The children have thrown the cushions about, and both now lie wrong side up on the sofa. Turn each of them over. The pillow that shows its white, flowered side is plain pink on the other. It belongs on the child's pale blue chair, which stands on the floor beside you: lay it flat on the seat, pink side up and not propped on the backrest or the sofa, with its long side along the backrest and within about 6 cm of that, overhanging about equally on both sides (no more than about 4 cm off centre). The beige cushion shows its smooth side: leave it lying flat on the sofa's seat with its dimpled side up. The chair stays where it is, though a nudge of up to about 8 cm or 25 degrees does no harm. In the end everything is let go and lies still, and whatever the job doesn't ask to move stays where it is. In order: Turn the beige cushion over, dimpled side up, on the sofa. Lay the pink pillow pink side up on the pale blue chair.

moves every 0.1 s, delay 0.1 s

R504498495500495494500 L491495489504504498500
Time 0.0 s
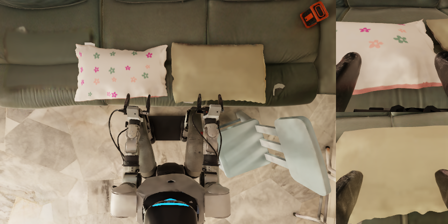C597 R545722245501544590600504497079e541684162 L466722245508541591600497492079e462684161

R507497491499489487500 L482490478508507496500
R511494486499482477500 L468482464512509489500
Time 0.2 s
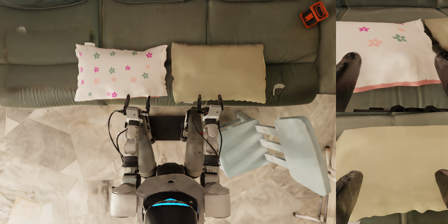C597 R546722244499545589600498502079e543683161 L464722241513539591599496488079e460683158

R512491484500478472500 L460475458515510482500
R511494484501477467500 L459478463511501471500
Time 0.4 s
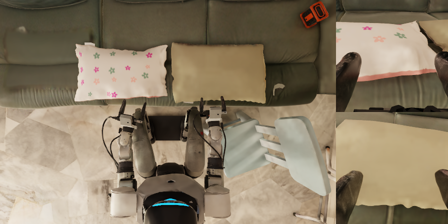C597 R549722240494546589597483516079e547681158 L459719233523531592597488480079e456681153

R508496485503478466500 L462482473507492464500
R503503488503482464500 L471491485500484460500
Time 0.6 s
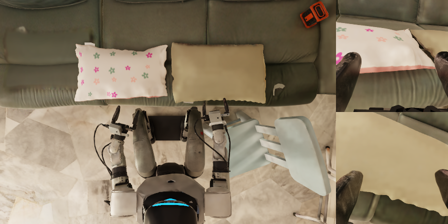C597 R550721238491546588591469525079e551680156 L454716229527523594594475479079e454680151

R501509489503486462500 L477499492496481461500
R499516492502488461500 L483506499493480461500
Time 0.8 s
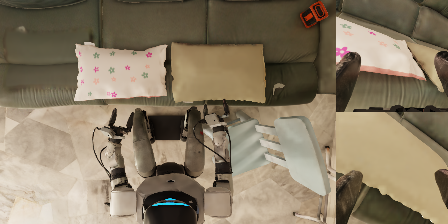C597 R550722236492546589576445535079e553679155 L450715227521516597585448490079e455680150

R500519492502489459500 L486508503492480462500
R504521492501488459500 L487514506489480462500
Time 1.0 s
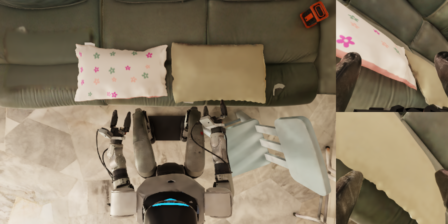C597 R549725235496545589559429539079e553679156 L448716227513516598571430502079e457680150

R506521492501486459500 L489515508488480463500
R508518492500486464500 L490521511486480463500
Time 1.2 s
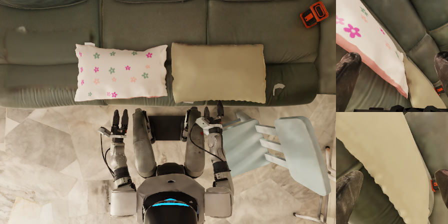C597 R550728234500544590538417541079e554679158 L447718229506520598553416514079e459681151

R510516492499486469500 L490525512485480464500
R510511493499489476500 L490528512484483468500
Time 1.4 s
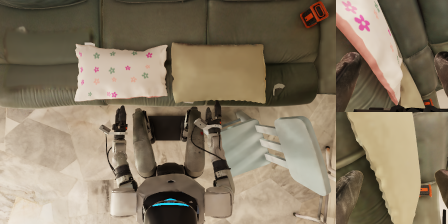C597 R550731233500544590518412544079e555679159 L446722233500527596532409526079e460682154

R509509495500492481500 L490530509484486472500
R507505497500496489500 L491525506486489479500
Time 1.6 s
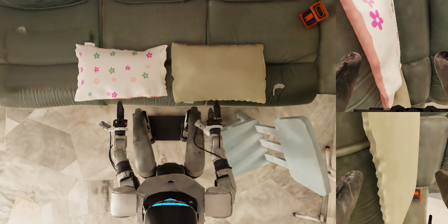C597 R551732232499544590505410544079e555679160 L445726235497536593513408536079e460683158

R506503498500498494500 L492521504488491484500
R505501499 L494513500493495491500
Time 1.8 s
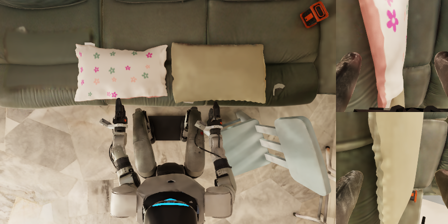C597 R551733232499544590502410544079e555679160 L444730236496543590502410543079e460684160

R505500499 L496507499497497496500
R505500499 L497502498
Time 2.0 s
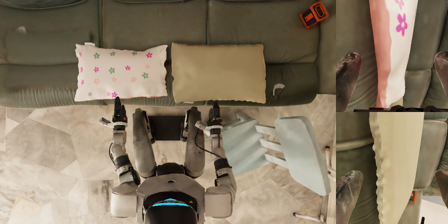C597 R552733232499544590501410544079e555679161 L444731236496545589498411545079e460684161

R505500499 L497500499
R504500499 L498500499
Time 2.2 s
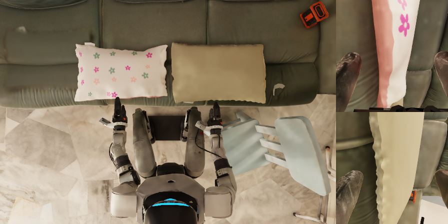C597 R552733232499544590501410544079e556679161 L444732236496546589498411545079e460684161

R503500499 L497500499
R503500499 L497499499
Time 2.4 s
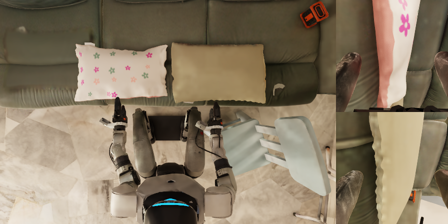C597 R552733232499544590500410544079e556679161 L443732236496545589498411545079e460684161

R502500500
hold
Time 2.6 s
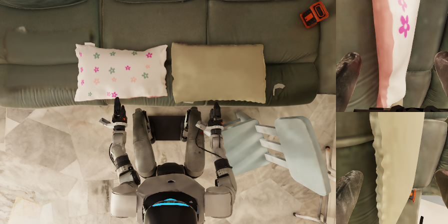C597 R553733232500544590500410544079e556679160 L443732236496545589497411545079e460684161

hold
hold
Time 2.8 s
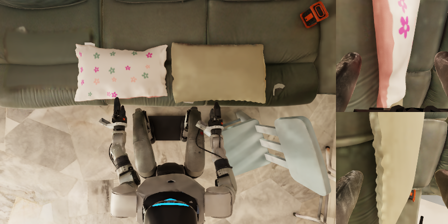C597 R553733232500544590500410544079e556679161 L443731236495545589497411545079e460684162

hold
R500505514 L500506513499500500500
R500510528498500500500 L500511526
R500515535 L500517534497499500500
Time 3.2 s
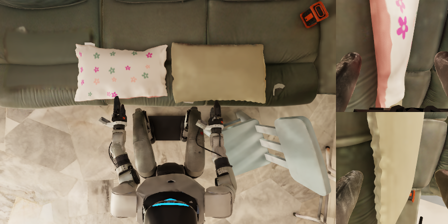C597 R553733237500543590499410543079e555680165 L443732241496544590497410544079e459684166

R501519533496501501500 L499521531495499500500
R501517527496501501500 L499519525496499500500
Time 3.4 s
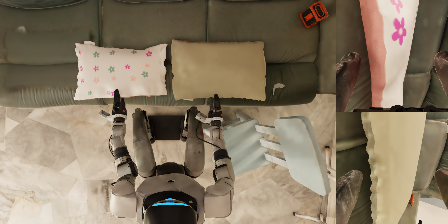C597 R552736244500545589499411545079e553681174 L442735247495547588496412547079e457683174

R501514521497501501500 L501514521
R501510512 L502512512497500500500
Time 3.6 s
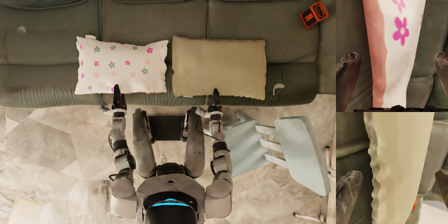C597 R552738248500546589499411546079e550680182 L442737252495547588496412547079e455682182

R501508508 L502509507
R501504503499500501460 L503505503498500500460
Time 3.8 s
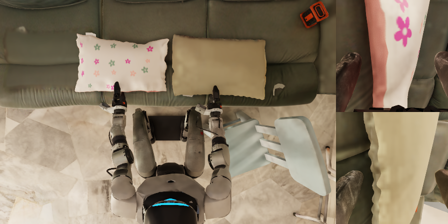C597 R553739250500547588500412547079e547679187 L442738254495548587496413548079e454680187

R500503500499500500460 L502503501499500501460
R500499502501500500460 L502499502501501501460
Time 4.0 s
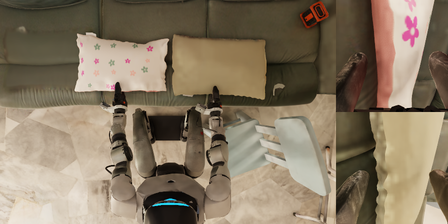C597 R553741249501549587500413549049e546679190 L442739253494550586495413550049e454679189

R498496505502499500460 L503498503501501501460
R498496506502499500460 L503498503501501500460
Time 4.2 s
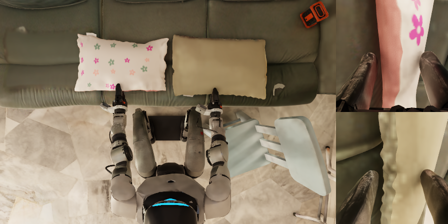C597 R553741249501549587500413549045e546679190 L442739253494550587496413549045e454679189

R498496506502499500460 L503498504501501500460
R498496505502499500460 L503498503501501500460
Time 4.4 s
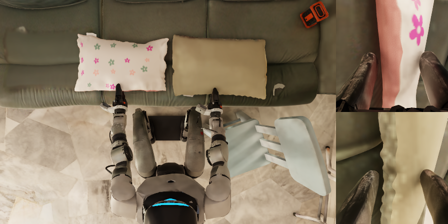C597 R553741249501549587500413549045e546678190 L442739253494550587496413549044e454679189

R498497504 L502498502
R499498503 L501498502
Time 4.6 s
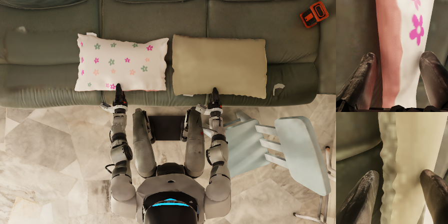C597 R553741250501549587500413549045e546678190 L442739253494550587496413549044e454679189

R499498503 L501498502
R499499502
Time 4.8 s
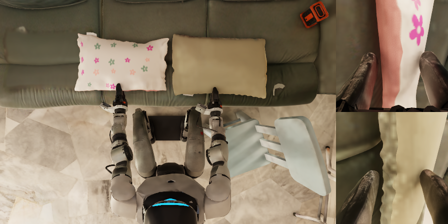C597 R553740250500548588500412548044e546678190 L442739253494550587496413549044e454679189

L500499501
hold
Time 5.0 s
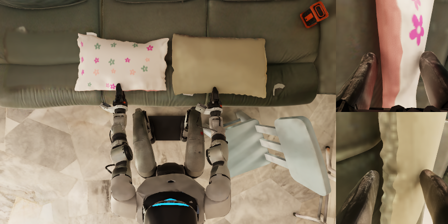C597 R553740250500548588500412548044e546678190 L442739253494550587496413549044e454679189

hold
hold
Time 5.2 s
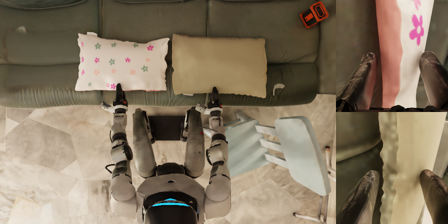C597 R553740250500548588500412548044e546678190 L443739253495549587496413549044e454679189

hold
hold
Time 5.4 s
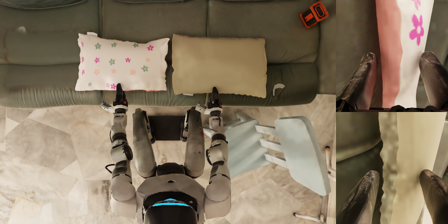C597 R553740250500548588500412548044e546678190 L443739253495549587496413549044e454679189

R500501494 L499498496
R500500493 L499498496
R500499488 L499497494
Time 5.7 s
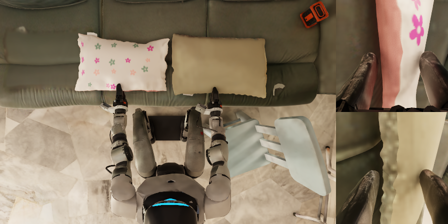C597 R553740249500547588500412547044e547679188 L443739252495549587497413549044e454680187

R500498481e517509455 L500496489
R498496476 L500495482
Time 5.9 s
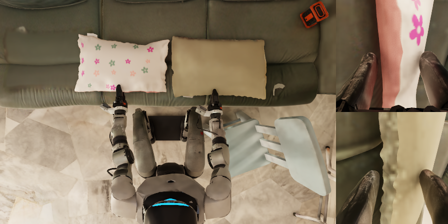C597 R553741245499548588499412548043e549680182 L442739250495549587497413549044e455682182

R498495478 L500494480
R500495480 L499494480
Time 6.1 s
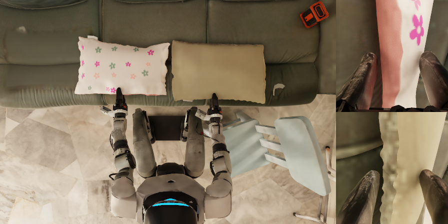C597 R552741241500549587500413549043e551681175 L443738247495549587497413549044e457683177

R501496485 L499495482
R501497488 L500496483
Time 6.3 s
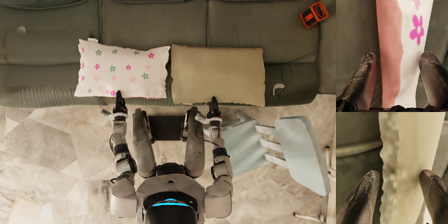C597 R552740238499548588500412548043e552681171 L443737243495549587498413549044e457684173

R501498493500501500536 L500497486
R502498496500501499537 L500498489
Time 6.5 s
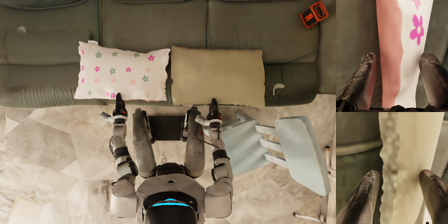C597 R552739237499548588500412548048e552681170 L443737241495549587497413549044e458684170

R503500497499501499530 L500499493500499499536
R504504495498501499511 L500499496500499499536
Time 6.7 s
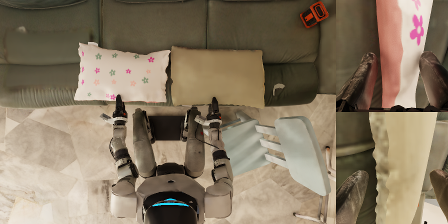C597 R552738238499546589500411546077e553681169 L443736240495548587498412548049e458684168

R504505493 L500501497499499499530
R503505493 L500505494498499499510
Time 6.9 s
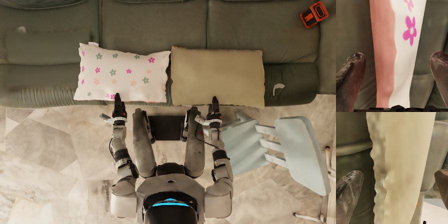C597 R552738237500546589500411546078e553681169 L442735241495547588498412547077e458684168

R502504494 L500506493497499499500
R501502497 L500506493497499499500
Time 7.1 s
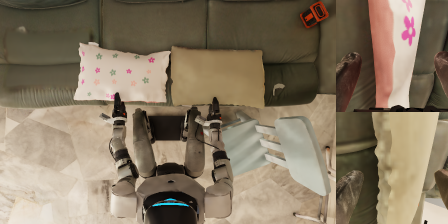C597 R552739236500547588500412547078e553681169 L443735241495547588498412547078e458684168

L500506494
L500503497
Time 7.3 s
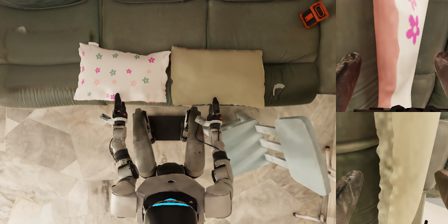C597 R552739236500548588500412548078e553681169 L443736240495548587497412548078e458684168

L500502498
L499501498
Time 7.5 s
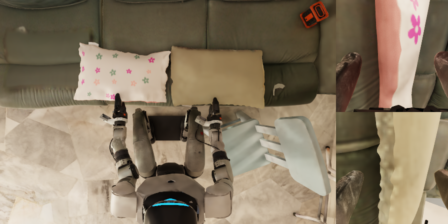C597 R552739236500548588500412548078e553681168 L443736240495549587497413549078e459684168

L499501499
hold
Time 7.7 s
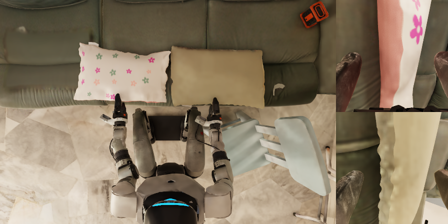C597 R552739236500548588500412548078e553681168 L443737239495549587497413549078e459684168

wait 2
R499501511502500500500 L500503511501502500500
R499501522504501500500 L500506522502504500500
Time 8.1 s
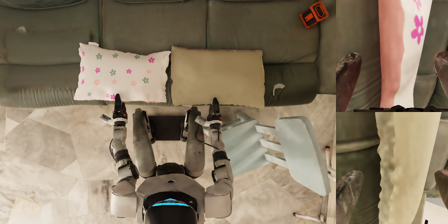C597 R552739237500547588500412547078e552681171 L443736241495548588496412548078e458684170

R499503524504502500500 L500510523500505500500
R500504518502502500500 L500514515498504500500
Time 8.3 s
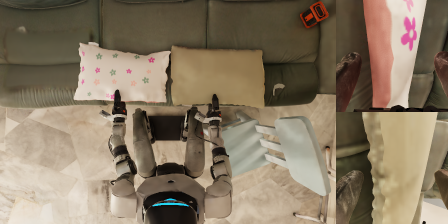C597 R552739241501545589500411545078e551681174 L442736245497546589497411546078e456683174

R501503513502501500500 L501511509499503500500
R501501509 L500509505
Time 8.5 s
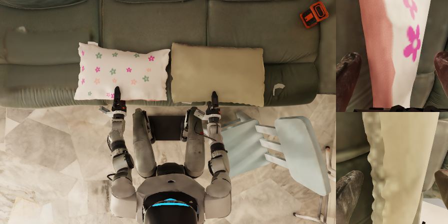C597 R551740245501544590500410544078e548681180 L442738249499546589498411546078e453681182

R501501504501501501460 L501507499498502501460
R501499502501501501460 L501506496498501501460
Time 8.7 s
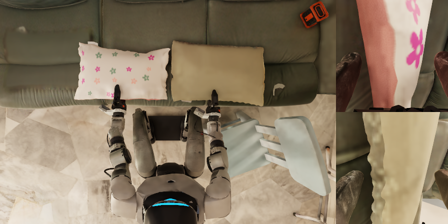C597 R551741245501544590500410544066e547681182 L442739250500547588498412547066e452679187

R500497503502501500460 L501502498499501501460
R500495505503501500460 L500501499499501501460
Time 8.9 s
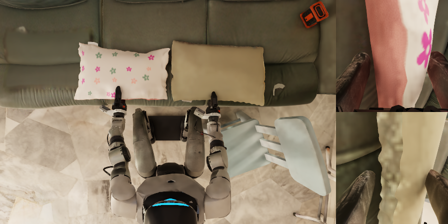C597 R552741245502545589500411545052e547681183 L442739249500547589498411546059e452679188

R500495505503500500460 L500501500499501501460
R500495505503500500460 L500501500499501501460
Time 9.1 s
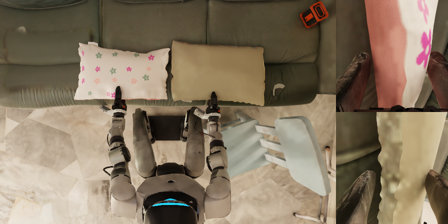C597 R552741245502545589500411545051e547681183 L442739249500547588498412547058e452679188

R500495505503500500460
R500495504
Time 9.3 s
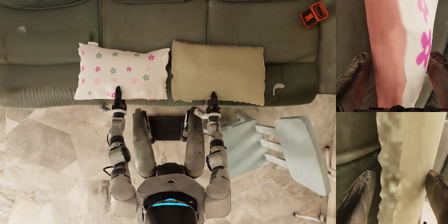C597 R552741245502544590500410544051e547681183 L442739249500547588498412547058e452679188

R499497503
R499499502
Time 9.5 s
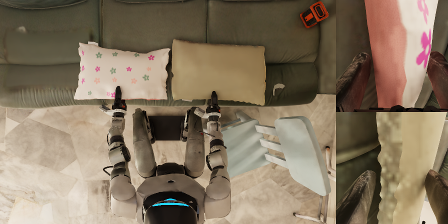C597 R551740246502543590500410543051e547681184 L442739250500547588498412547058e452679188

hold
Re501500498
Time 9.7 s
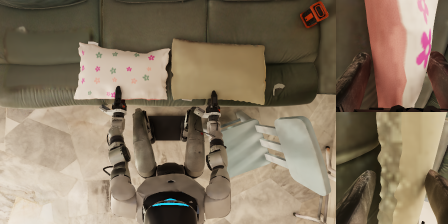C597 R552740246502542591500409542051e546681184 L442739250500547588499412547058e452679188

Re502501495
Re502501496
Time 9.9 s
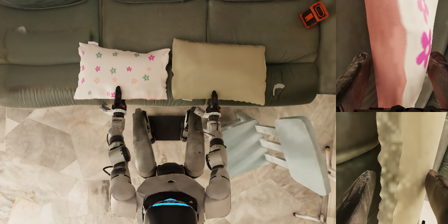C597 R552740246502542591501409542051e546681185 L442739250500547588499412547058e452679188

Re503501496
Re503501496
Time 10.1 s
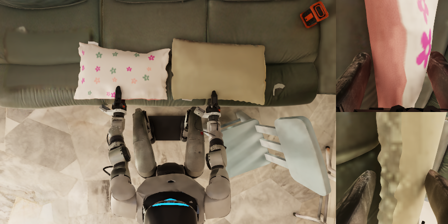C597 R552740246502542591500409542051e546681185 L442739250500547588499412547058e452679188

Re503501496
Re503500496
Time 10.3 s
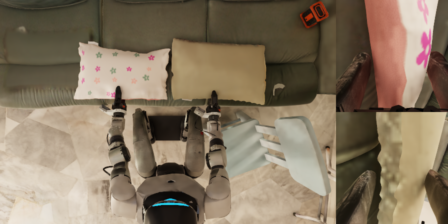C597 R552740246502542591500409542051e546681185 L442739250500547588499412547058e452679188

Re503500496
Re503500496
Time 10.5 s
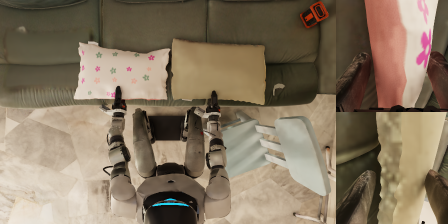C597 R552740246502542591500409542051e546681185 L442739250500547588499412547058e452679188

Re503500496
Re504500496
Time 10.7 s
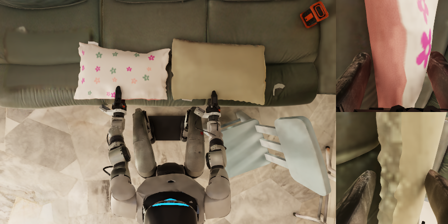C597 R552740246502542591500409542051e546681184 L442739250500547588499412547058e452679188

Re504500496
Re504500496
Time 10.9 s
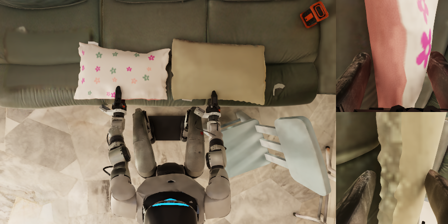C597 R552740246502542591500409542051e546681184 L442739250500547588499412547058e452679188

R501483498503496503490e514504467
R502467496507493506490e524503452
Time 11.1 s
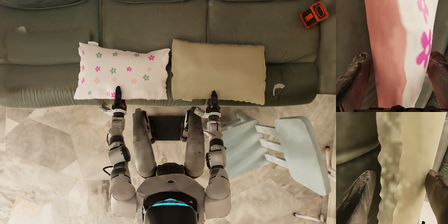C597 R552741244501544590501410544051e548681180 L442739250500547588499412547058e452679188

R502436499513487511490
R498417505516484515490
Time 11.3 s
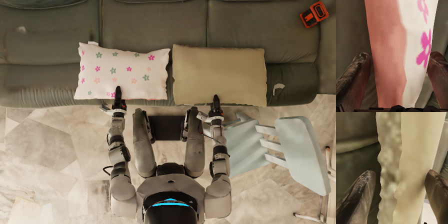C597 R555734241495541591501409541051e553680171 L442739250500547588499412547058e452679188

R496410499512482517490
R497411494507484517490
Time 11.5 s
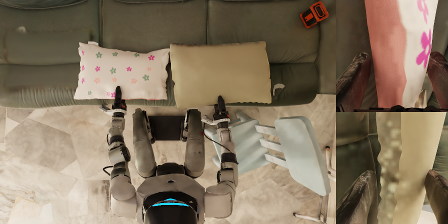C597 R555721240481535592505407537051e560677163 L442739250500547588499412547058e452679188

R502411488499490517490
R505411485493495517490
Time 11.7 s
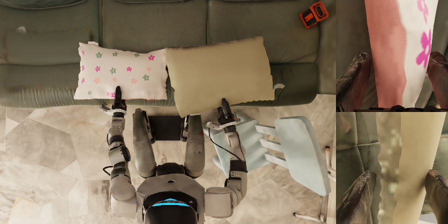C597 R556708237472535589510409539051e566671157 L442739250500547588499412547058e452679188

R508413480485503517490
R511414476479508517490
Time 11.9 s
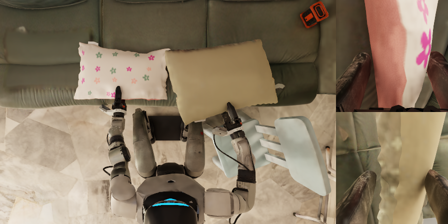C597 R558696233469542585518415549051e569664150 L442739250500547588499412547058e452679188

R513424473473516518490
R514433473470520517490
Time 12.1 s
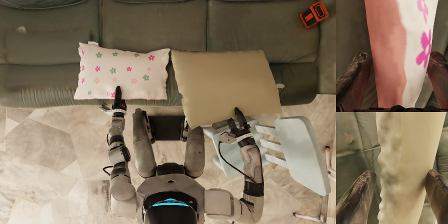C597 R561684228472554579530427561051e572656146 L442739250500547588499412547058e452679188

R515446474470524517490
R518455473469527517490
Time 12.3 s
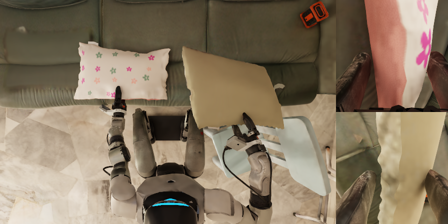C597 R563674224476566571545443568051e575649146 L442739250500547588499412547058e452679188

R522464474471530519490
R526470475472532520490
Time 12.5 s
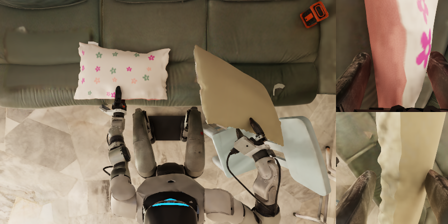C597 R565668220480577561561461569051e578644149 L442739250500547588499412547058e452679188

R530475479475534522490
R534477484478536524490
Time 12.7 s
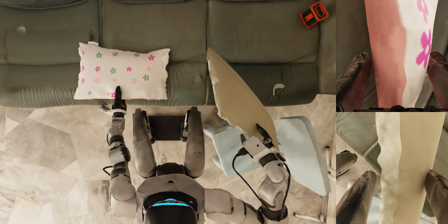C597 R570664216481584550576480562051e580638153 L442739250500547588499412547058e452679188

R535480491485537527490
R535483496490537529490
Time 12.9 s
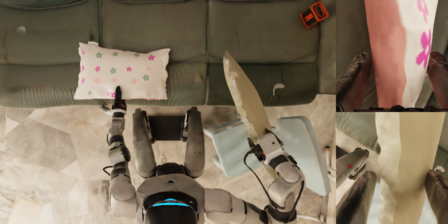C597 R576662214480588543589498545051e581634156 L442739250500547588499412547058e452679188

R535488504498538529490
R534492508503538528490
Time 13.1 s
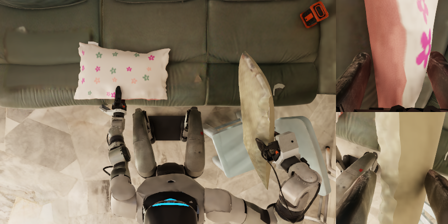C597 R582660214477586545596513524051e581633158 L442740250500547588499412547058e452679188

R532498513508537530490e502506510
R531504515509535531490e502509511
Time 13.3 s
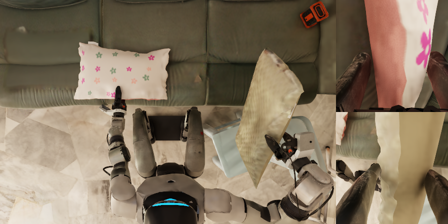C597 R589660217476580554596527502051e581634160 L442740250500547588499412547058e452679188

R528508521513533533490
R525509526516530533490
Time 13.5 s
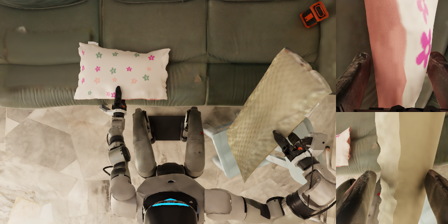C597 R594661220475572565588544485051e582637163 L442740250500547588499412547058e452679188

R522517529517528534490
R519521531517526534490
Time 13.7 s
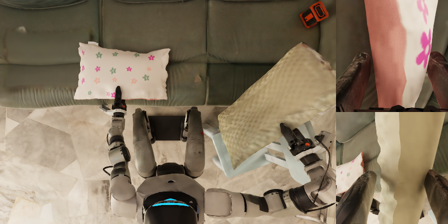C597 R599665225475560576574562475050e582643167 L442740250500547588499412547058e452679188

R512527538520524535490e494532520
R508528542521523534490e491531520
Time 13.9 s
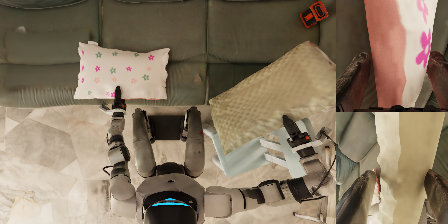C597 R601672231476548584555578471050e581649171 L442740250500547588499412547058e452679188

R498534546521521532490
R490535550520520530490
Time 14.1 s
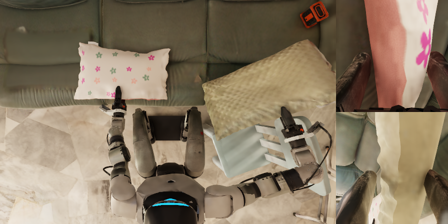C597 R600681239480536591533590472050e578657175 L442740250500547588499412547058e452679188

R479538546514517523490
R474539541509515517490
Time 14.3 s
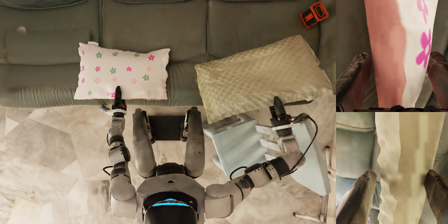C597 R596688245483529594519595474050e574662178 L442740250500547588499412547058e452679188

R468537535504513510490
R467531534502513506490
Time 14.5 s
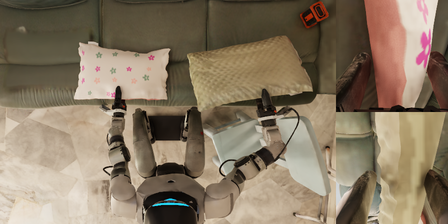C597 R587701253488528595504596472050e565671181 L442740250500547588499412547058e452679188

R467527529499512501490
R470524526499511499490
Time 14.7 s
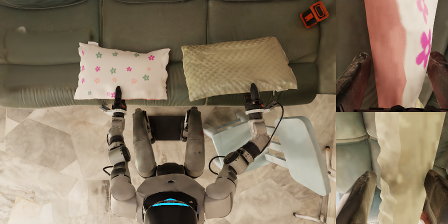C597 R579710257493532595498595468050e558676183 L442740250500547588499412547058e452679188

R478516521500509497490
R482511519501507497490
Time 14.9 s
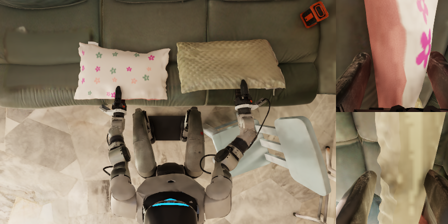C597 R574715260499534594497594466050e552679185 L442740250500547588499412547058e452679188

R487508513500505498490
R489508508500504499490
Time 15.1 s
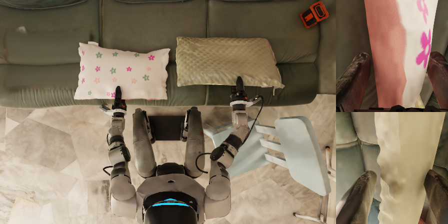C597 R572716262502534594498594466050e550679186 L442740250500547588499412547058e452679188

R494505504
R498503501
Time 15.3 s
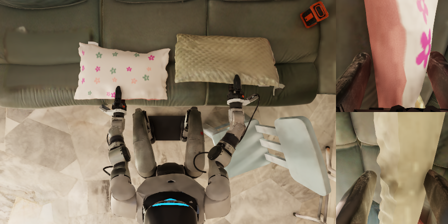C597 R570717264504534594498594466050e548679187 L442740250500547588499412547058e452679188

hold
hold
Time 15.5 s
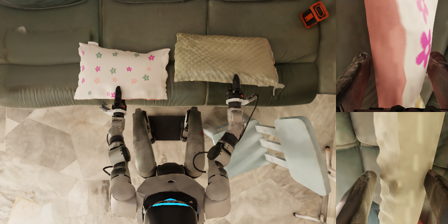C597 R569717264504534594498594466050e548679187 L442740250500547588499412547058e452679188

hold
R500507499495500500490 L500488505
R500513499490500500490 L500476511
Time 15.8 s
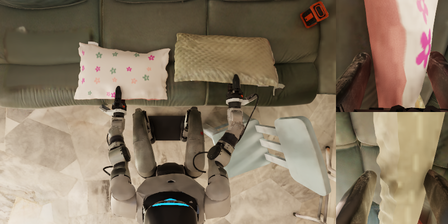C597 R569717264504534594498594466050e548679188 L442739249500547588499412547058e453680184

R500518498486500501490 L499453522
R501524494483501501490 L499440531503501500490
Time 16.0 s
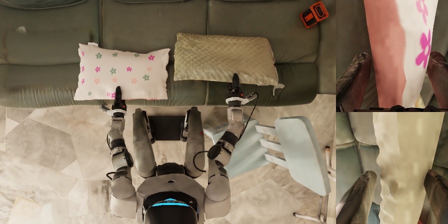C597 R569717266503537593498593463050e548678189 L443737250501553585500415553058e455682179

R502529491481501501529 L504429536506500499490
R502535487479501501529 L506423542509500500490
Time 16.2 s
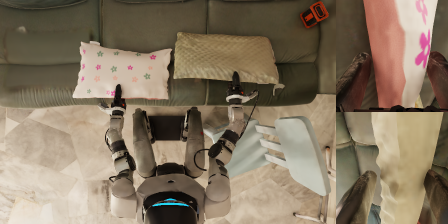C597 R569720266504545589497589455056e548678190 L444728254502554584501416554058e457683177

R501534487480501501522 L520432540506500500490
R501515500489500501505 L532440538504500500490
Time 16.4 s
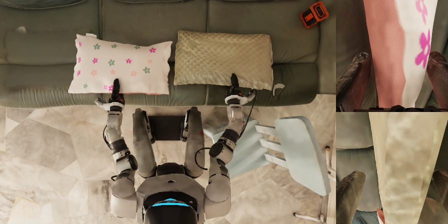C597 R569729261503560580496580440078e550676192 L446719260502554584501416554058e459683179

R500501483500499499500 L543451535502500499490
R496492462511497499500 L548457533501501500490
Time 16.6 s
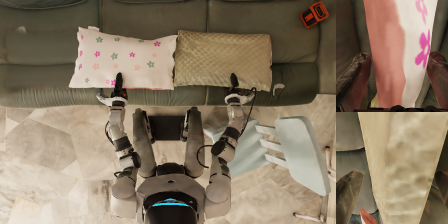C597 R570732259504565576495576435078e549678189 L454712265503556583501417556058e463683182

R488472458522494499500 L550462531500501501490
R488455469527493499500 L552463530500501501490
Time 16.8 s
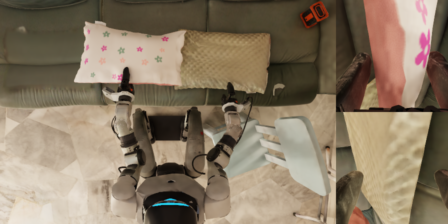C597 R568732248502559581497581441078e545682180 L463708269504559580501419559058e468681187

R473450490522490501500 L554463528500499501490
R463448509516489503500 L555464525499497502490
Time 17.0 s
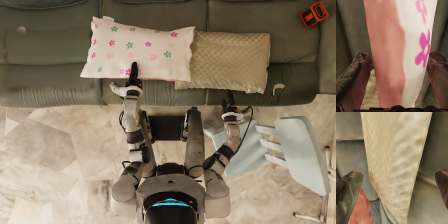C597 R564726243498549587498587451078e542684173 L472704273504562579502421562058e474679191

R458449524511489504500 L555463521499494503490
R458453525508489504500 L555462518499492503490
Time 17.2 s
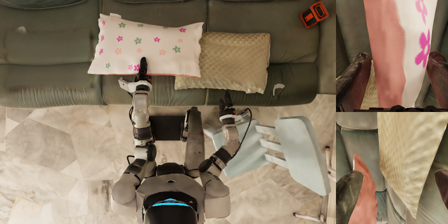C597 R559720246493545589498589455078e539684172 L479701276502564577501423564058e478676194

R458455526507489504500 L549464514499491503490
R457456525507489504500 L542468511500491504490
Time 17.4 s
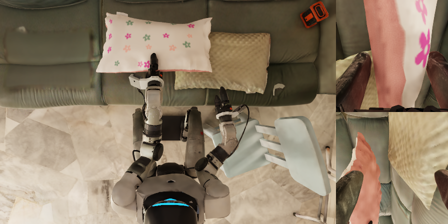C597 R550711251485541590499591458078e535684175 L491695279497568574499426568058e485669199

R456456525506489505500 L531474508501492503490
R455456525506489505500 L523479507501493503490
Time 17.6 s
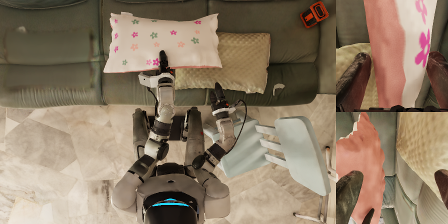C597 R543705255478539589499591460078e532683178 L497692279492570571497429570058e489663202

R455456525506489505500 L513483506503496502490
R454457525506489505500 L506485506505498501490
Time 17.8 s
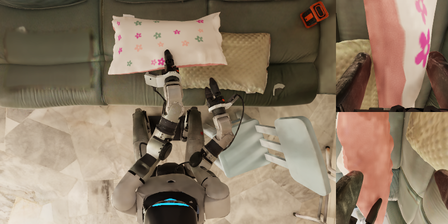C597 R536698260472537589498592461078e530682182 L500691279489571569496430571058e491659204

R459461522506490505500 L503486506506500500490
R463465519505491504500 L503482508507500500490
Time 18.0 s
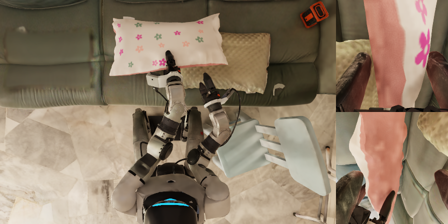C597 R529692264466534588498593463078e528681185 L500693279489572568495431572058e491658205

R470473515504493503500 L504481509507501500490
R474478512504494503500 L504481508507501500490
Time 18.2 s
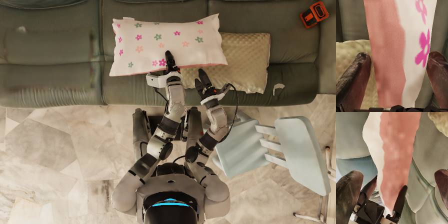C597 R525688267463532587498593464078e526680188 L500692279489572569495430572058e491658205

R483486507503496502500 L504484507506501500490
R489490503503497501500 L502488505505500500490
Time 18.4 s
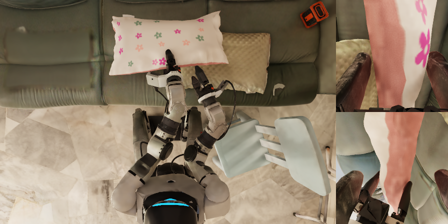C597 R522686268461532586497593464078e526679189 L500690280489570571495428570058e491658205

R492492501503497501500 L502493503
R492492501503497501500 L500497501
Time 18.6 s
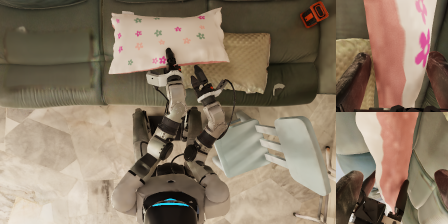C597 R522686268461532586497593464078e526679190 L500688281489568573495427568058e491657205

R492492502503498501500
R493491502503498501500
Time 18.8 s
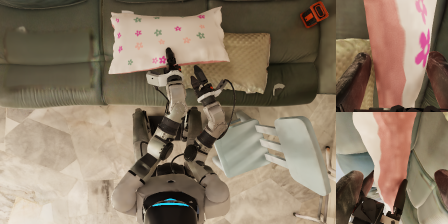C597 R522686268460532586498593464078e525679190 L500688281489568573495426568058e491657205

R495493502503499501500
R497495501
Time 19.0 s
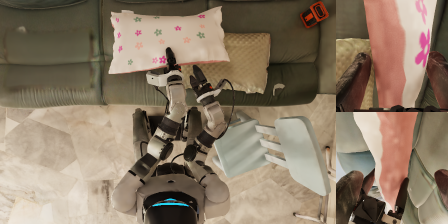C597 R521685268459531586497594465078e525679190 L500688281489567573495426567058e491657205

R498497500
R499498500
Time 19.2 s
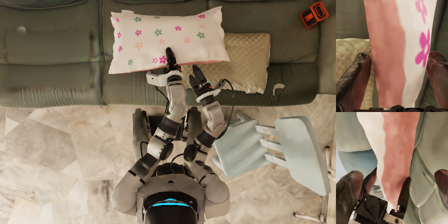C597 R520685268459530586497594466078e525679190 L500688281489567573495426567058e491657205

hold
hold
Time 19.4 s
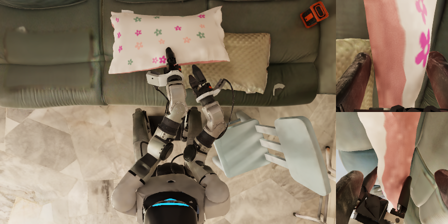C597 R520684268459529586497594466078e525679190 L500688281489567573495426567058e491657205

hold
R496503511501500499500
R491506522
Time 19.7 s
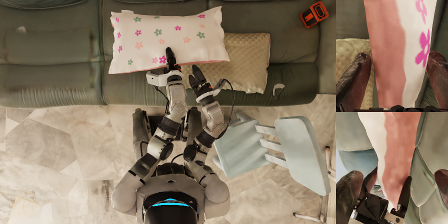C597 R520683269459528587496595468078e525678191 L500688281489567573495426567058e491657205

R487512529500499498500
R486516529
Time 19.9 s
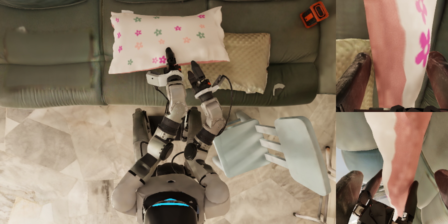C597 R518684275459527587497595469078e526677194 L500688281489567573495426567058e491657205

R489515525
R490514520499500498500
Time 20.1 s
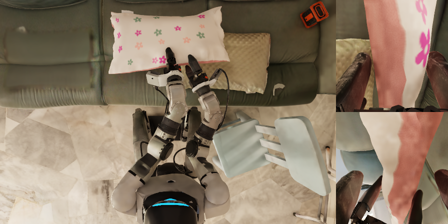C597 R515686279458527587498595470078e527675197 L500688281489567573495426567058e491658205

R494511513
R496508509
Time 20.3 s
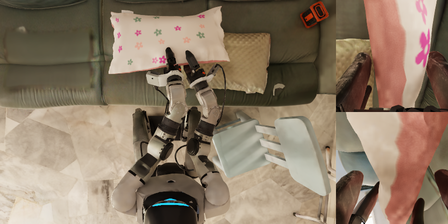C597 R514688282458527587498595469078e528674199 L500688281488567573495426567058e491658205

R498504505500500499460
R500503502500500499460
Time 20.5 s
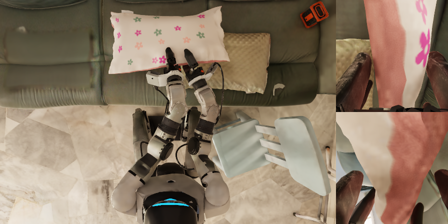C597 R513689283458529586499595468066e528673199 L500688281488567573495426567057e491658205

R500498502501500500460
R500499501500500500460 L500501500499500500460
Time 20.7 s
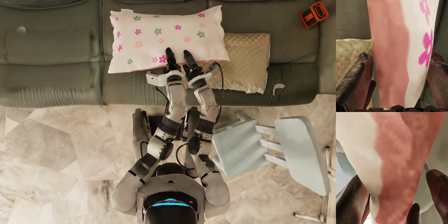C597 R513689283458528587499595469059e528673200 L500688281488567573495426567054e491658205

R500499501500500500460 L500501500499500500460
R500499501500500500460 L501501499499500500460
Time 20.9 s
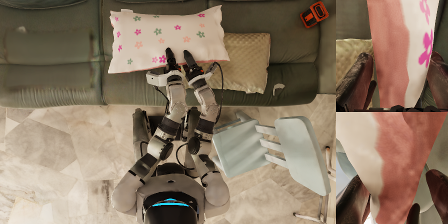C597 R513689283458528587499595469059e529673200 L500688281488567573496426567053e491657205

hold
hold
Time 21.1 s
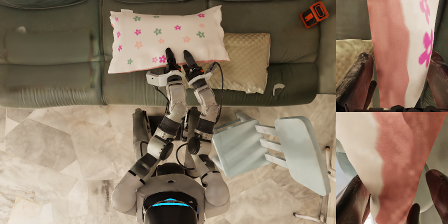C597 R513689283458528586499595468059e528673200 L500688281488567573495426567053e491657205

hold
hold
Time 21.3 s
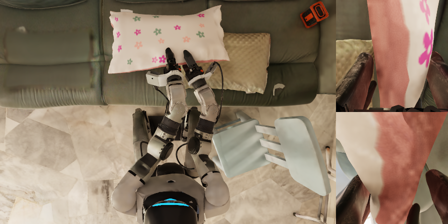C597 R513689283458528586499595469059e528673200 L500688281488567573495426567053e491657205

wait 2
L501501500500501500527
L501501500500501500527
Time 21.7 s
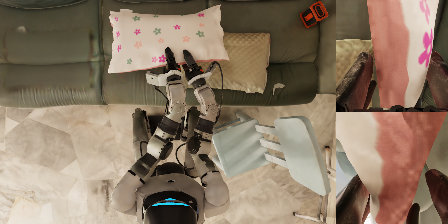C597 R513689283458528586499595468059e528673200 L500688281488567573495426567056e491657205

L500500500500500500522
R499496501502500501460 L499501500500500500505
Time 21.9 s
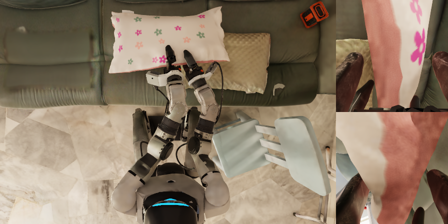C597 R514690283459530586500594467061e528673200 L500687281488567573496426567078e491657205

R499496501502500501460
R500497500501499501460
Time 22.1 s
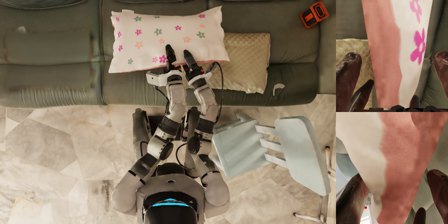C597 R514689283459529586499595468061e528673200 L500687281488567573496426567078e491657205

L499502499
L481498487499506499500
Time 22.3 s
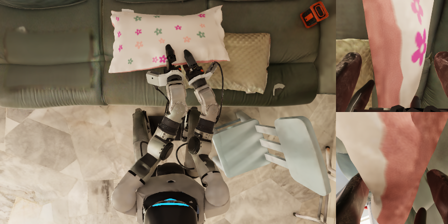C597 R514689283459528586499595468061e529673200 L500687281488567573496426567078e491658204

L463492474499513498500
L448476466503520499500
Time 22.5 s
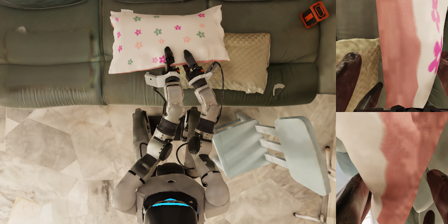C597 R512690282456530585500594467061e529673200 L495690277494570572498428570078e488666200

R503496503502502500490 L444469463505523499500
R510495498503502499490 L446473461508523502500
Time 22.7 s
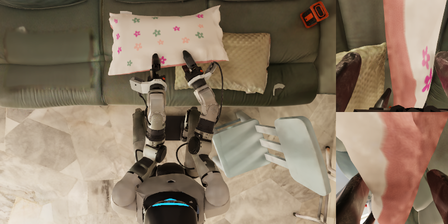C597 R514689283458528586499595468061e529673200 L482687270501570572505428570079e482674195

R514495492504500498490 L447478460511522505500
R532491482509500497490 L445486461516518511500
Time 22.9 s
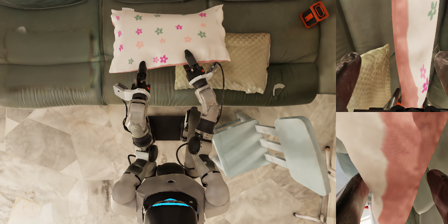C597 R516688282459526587499596471061e530674199 L472684263508566574516426565079e473679191

R546488475512500496490 L443490462520515516500
R559482468516501494490 L452493467520511516500
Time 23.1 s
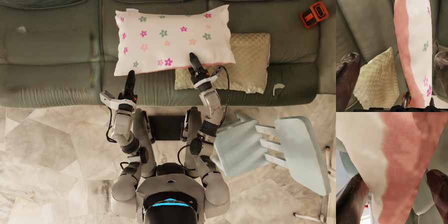C597 R524687278461523589502597476061e533677196 L462683256508560580529422556079e465682184

R564476464518502494490 L458493473520509514500
R565475461518502494490 L467494480516506510500
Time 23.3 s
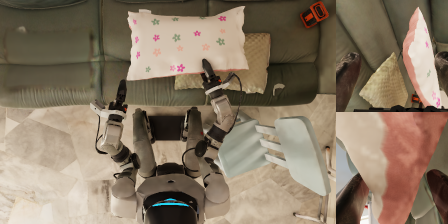C597 R533685274462517591504598483061e537678192 L456683252508553584538420547079e459683177

R567475460517502494490 L471496484512503508500
R567475459516503493490 L482496491507501504500
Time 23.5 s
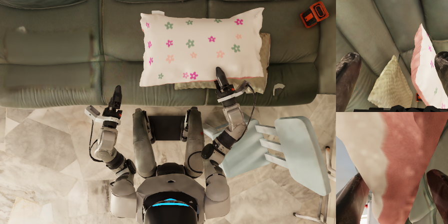C597 R547680266464507593510599496061e546680187 L451682248509545589546419536079e455683171

R568475457515504493490 L488498495503499502500
R567477455512505493490 L491499497e503501501
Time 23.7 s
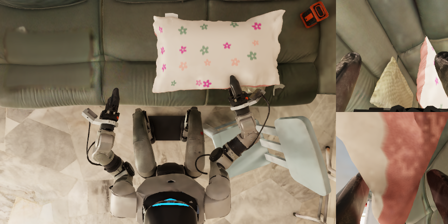C597 R559675260465500594516599506061e553679182 L450682247510543590547418534079e454683169

R568477453510505493490 L492501497e504501501
R568475450507506492490 L492501497
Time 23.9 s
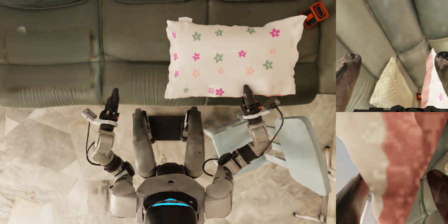C597 R567672254466497594520597510061e559677179 L450681247510542590547418533079e455683170

R567474447505506490490 L492502497
R564475443499507488490 L495502498
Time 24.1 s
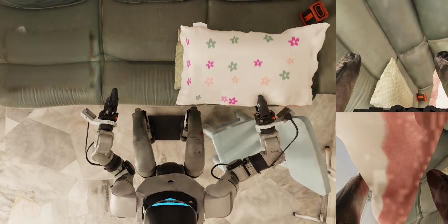C597 R580666244468494594527595515061e568671172 L448682247508543590548419534079e455684170

R561474439495507486490 L497501498
R553472434489505484490
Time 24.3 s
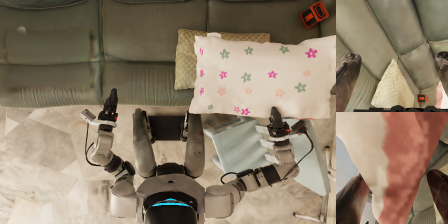C597 R590662234469500595535593511061e574663165 L448682247507543590547419535079e455684170

R547471430485504481490
R533475425477501478490e508422456
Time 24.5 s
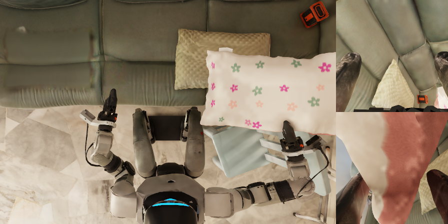C597 R598659222470513595546589502061e578652157 L447682247507543590547419535079e455684169

R524477423471499476490e497420462
R511485427467495474490
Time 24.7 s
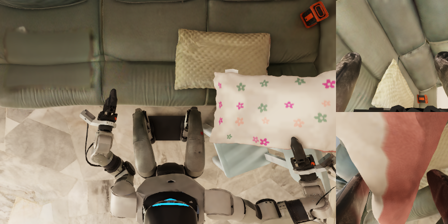C597 R602657207473536589556581484061e578639150 L448682247508543590547419535079e455684169

R502489434467491474490
R494504437465489474490 Le504501504
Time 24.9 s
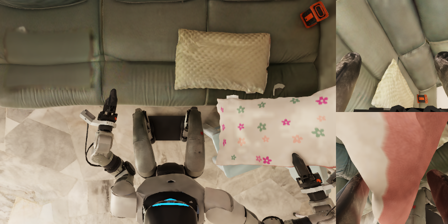C597 R601656195473556578568569474061e576628145 L448682247508543590547419535079e455684170

R493516435462489473490 Le505501504
R491531437461487473490
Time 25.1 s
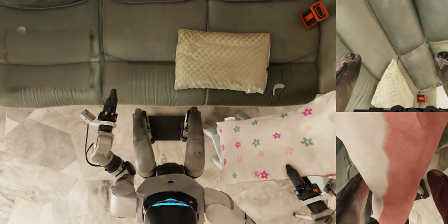C597 R598659184476574562578553467061e572624140 L448682247508542590546418534079e456684170

R492541437459486473490e474485478
R494553441461486474490e479497481
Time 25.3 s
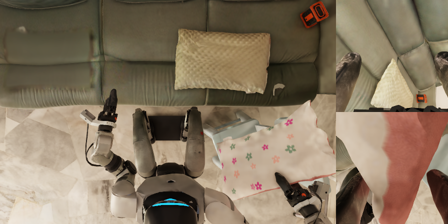C597 R594667175481588543587536466061e567622135 L448682246508542590547418534079e456684170

R497559443463486476490
R502565450468486476490
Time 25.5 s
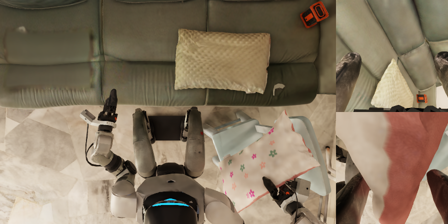C597 R591678167487596524593520470061e565624132 L448682246508543590547419534079e456684170

R506567451470487476490
R511569456474488475490
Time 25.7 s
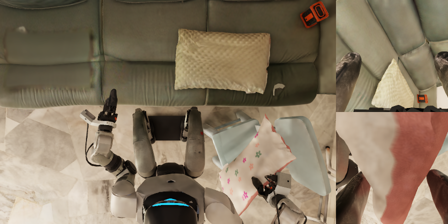C597 R589688163492599513596511476060e564628131 L448682246508543590547419535079e456684170

R513571459475488475490
R516572465478487472490
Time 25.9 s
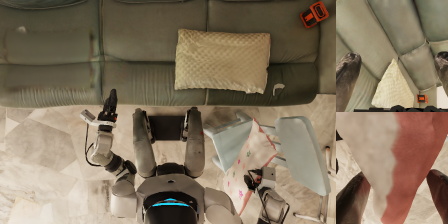C597 R587705159504600500599496485059e565638130 L448682246508543590547419535079e456684170

R518573468479485469490
R520568477481483461490
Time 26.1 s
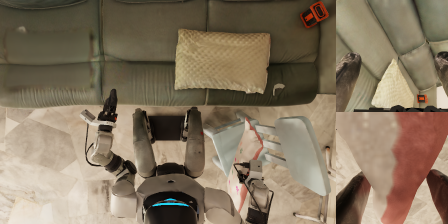C597 R587720159517598495598483495059e564649132 L448682246508543590547419535079e456684170

R521563486481480455490
R521548492483481456490 Le504501504
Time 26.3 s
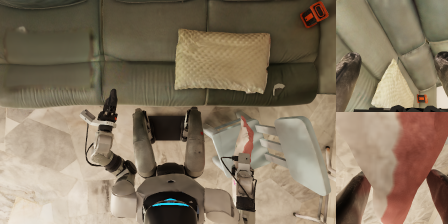C597 R586734161536593493593464505059e560661137 L448682247508543590547419534079e456684171

R523534493484482459490 Le505501504
R526523491488488471490
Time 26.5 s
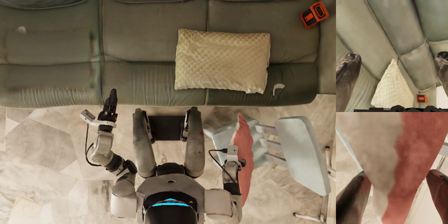C597 R586744165554584494584447516059e556671143 L448682247508542590546418534079e457684171

R527520489490494481490
R526514483491498488490
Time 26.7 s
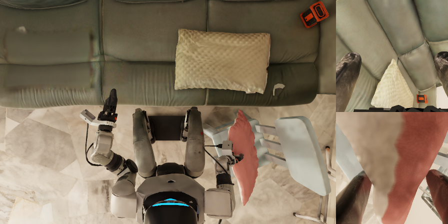C597 R588749168562579495578441521059e553676149 L448682247508543590547419534079e457684171

R521510481493499491490
R516502477493499492490
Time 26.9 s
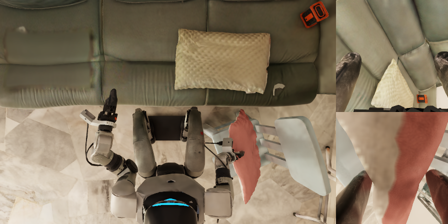C597 R590752169563577495576439522059e553678153 L448682247508543590547419534079e457684171

R514496476493500493490
R512493476493500494490
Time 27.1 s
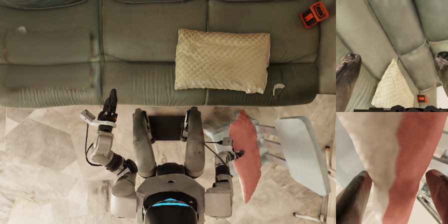C597 R590753169564577495576438522058e553679155 L448682246508543590547419534079e457684171

R512492477494500494490
R512492477494500494490
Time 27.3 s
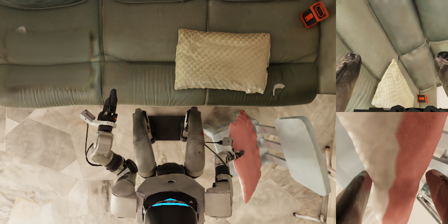C597 R590753169564577495576439522058e553679154 L448682246508543590547419535079e457684171

R512492477494500494490
R512493482495500494490
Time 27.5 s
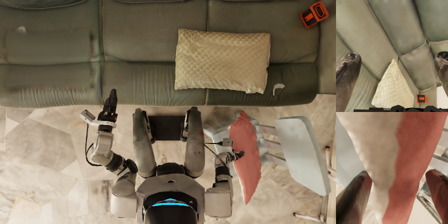C597 R591753166564576493576439523058e553678154 L448682246508543590547419535079e457684171

R510493489497500494490
R506496493498500497490
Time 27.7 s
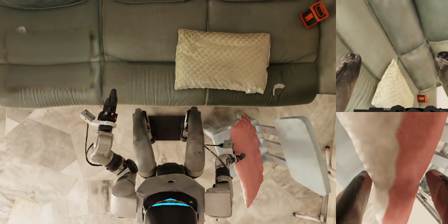C597 R593752164567574491573436524058e553678153 L448682246508543590547419534079e457684171

R503498497
hold
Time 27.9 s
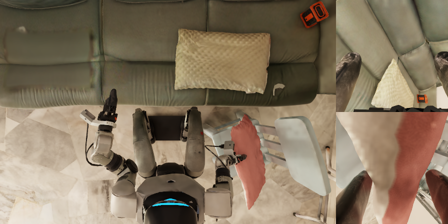C597 R593751164568573491573436525058e553678153 L448682247508543590547419534079e457684171

hold
hold
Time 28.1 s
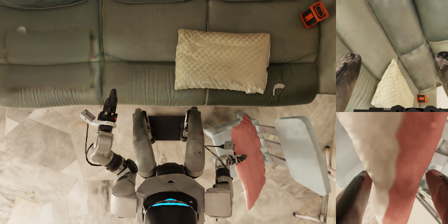C597 R593751164568573491573436525058e553678153 L448682247508543590547419534079e457684171

R504505502503495496490
R508509503506490492490
R506510503505491493521
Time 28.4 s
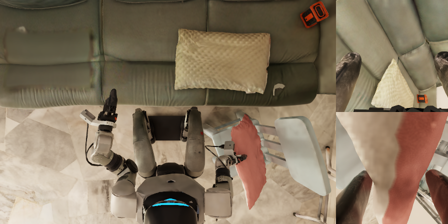C597 R595753164571570496569432526058e552679155 L448682247508543590547419534079e457684171

R502508501502495497521
R499507498500499500517
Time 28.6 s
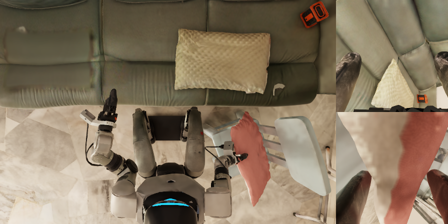C597 R596753165574567500564429528075e551680157 L448682247508543590547419534079e457684171

R496510499
R484514495502499506500
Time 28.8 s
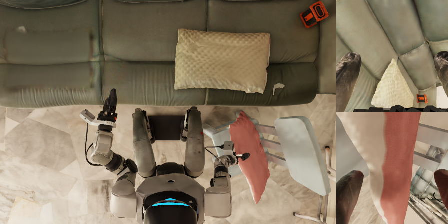C597 R596754165574567500564429528078e551681159 L448682247508543590547419534079e457684171

R473516491503498511500
R468518490504495515500
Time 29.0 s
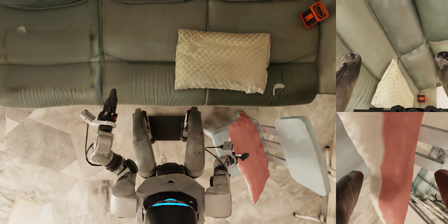C597 R593756162571570501567431528078e550681158 L448682247508543590547419534079e457684171

R469518494505493516500
R470516497506493516500
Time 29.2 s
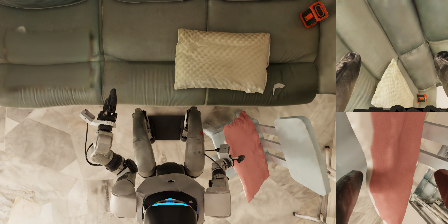C597 R589759160565575505571436530078e549680156 L448682247508543590547419534079e457684171

R470514496505494516500
R472510494504495516500
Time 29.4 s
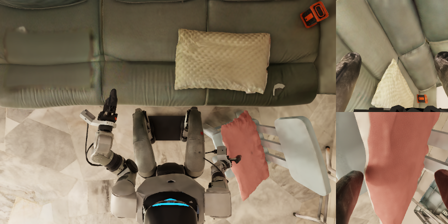C597 R585760158559580508575441531078e549680153 L448682247508543590547419534079e457684171

R472507495504495517500
R476498497503497513500
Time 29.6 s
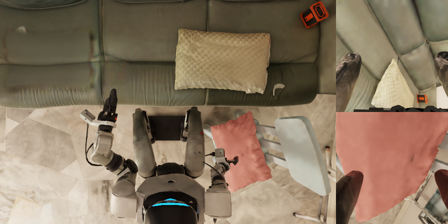C597 R582761156552584511578447533078e550678150 L448682247508543590547419534079e457684171

R480491500502499509500
R485475504501500506500
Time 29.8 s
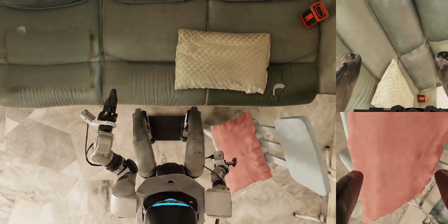C597 R580759155549587512580450533078e550675145 L448682247508543590547419534079e457684171

R489463505501501504500
R492458508502501504500
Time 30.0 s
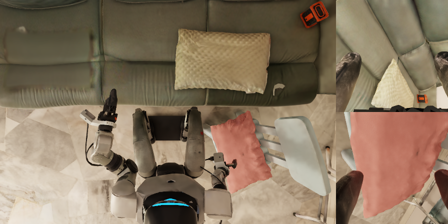C597 R580755154548587512580451535078e551671140 L448682247508543590547419534079e457684171

R492460512503501504500
R494475510503502504500
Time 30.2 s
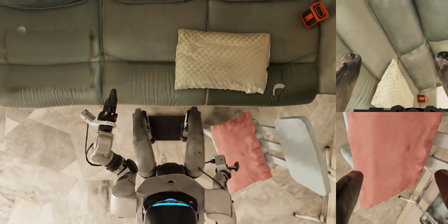C597 R580745155548587512580451535078e553664134 L448682247508543590547419534079e457684171

R493490507502502504500
R493501503501502504500
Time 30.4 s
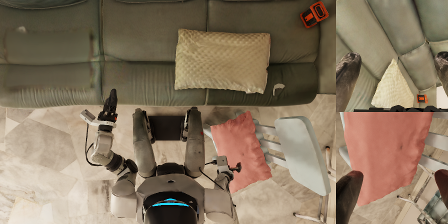C597 R580742157548587514580451534078e554662132 L448682247508543590547419534079e457684171

R494502500501502503500
R493502500501502503500
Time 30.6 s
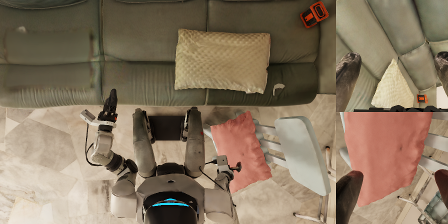C597 R580742157548587513580451535078e554662132 L448682247508543590547419534079e457684171

R493502500501502503500
R494502500501502503500
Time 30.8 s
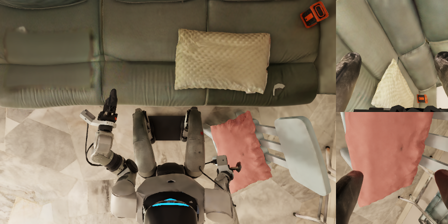C597 R579742157547587513581452534078e554662132 L448682247508543590547419534079e457684171

R496502499
R498501499
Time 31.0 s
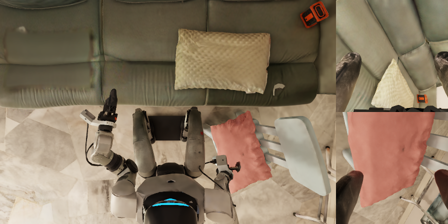C597 R578743157545588513582453533078e554662132 L448682247508543590547419534079e457684171

hold
hold
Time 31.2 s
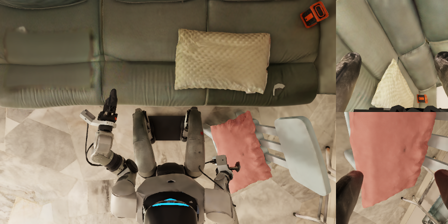C597 R578743157545588513582453533078e554662132 L448682247508543590547419534079e457684171

hold
hold
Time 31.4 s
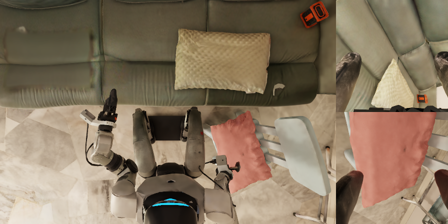C597 R578743157545588513582453532078e554662132 L448682247508543590547419534079e457684171

hold
hold
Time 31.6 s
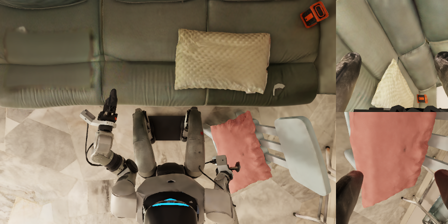C597 R578743157545588513582453532078e554662132 L448682247508543590547419534079e457684171

hold
hold
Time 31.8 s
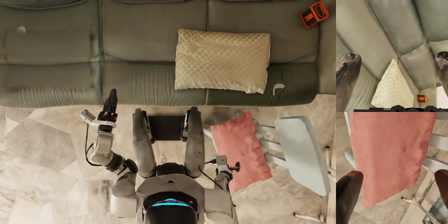C597 R578743157545588513582453532078e554662132 L448682247508543590547419534079e457684171

hold
hold
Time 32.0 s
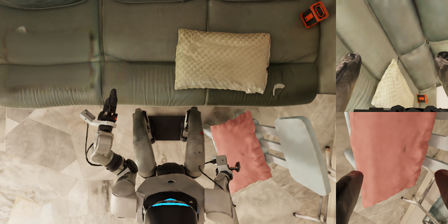C597 R578743157545588513582453532078e554662132 L448682247508543590547419534079e457684171

hold
hold
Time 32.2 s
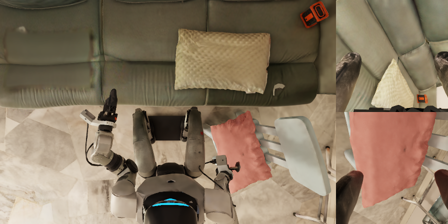C597 R578743157545588513582453532078e554662132 L448682247508543590547419534079e457684171

hold
hold
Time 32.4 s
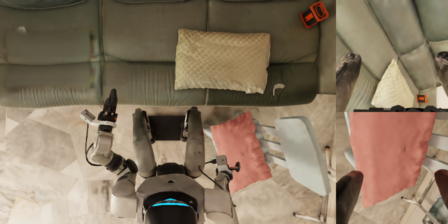C597 R578743157545588513582453532078e554662132 L448682247508543590547419534079e457684171

done
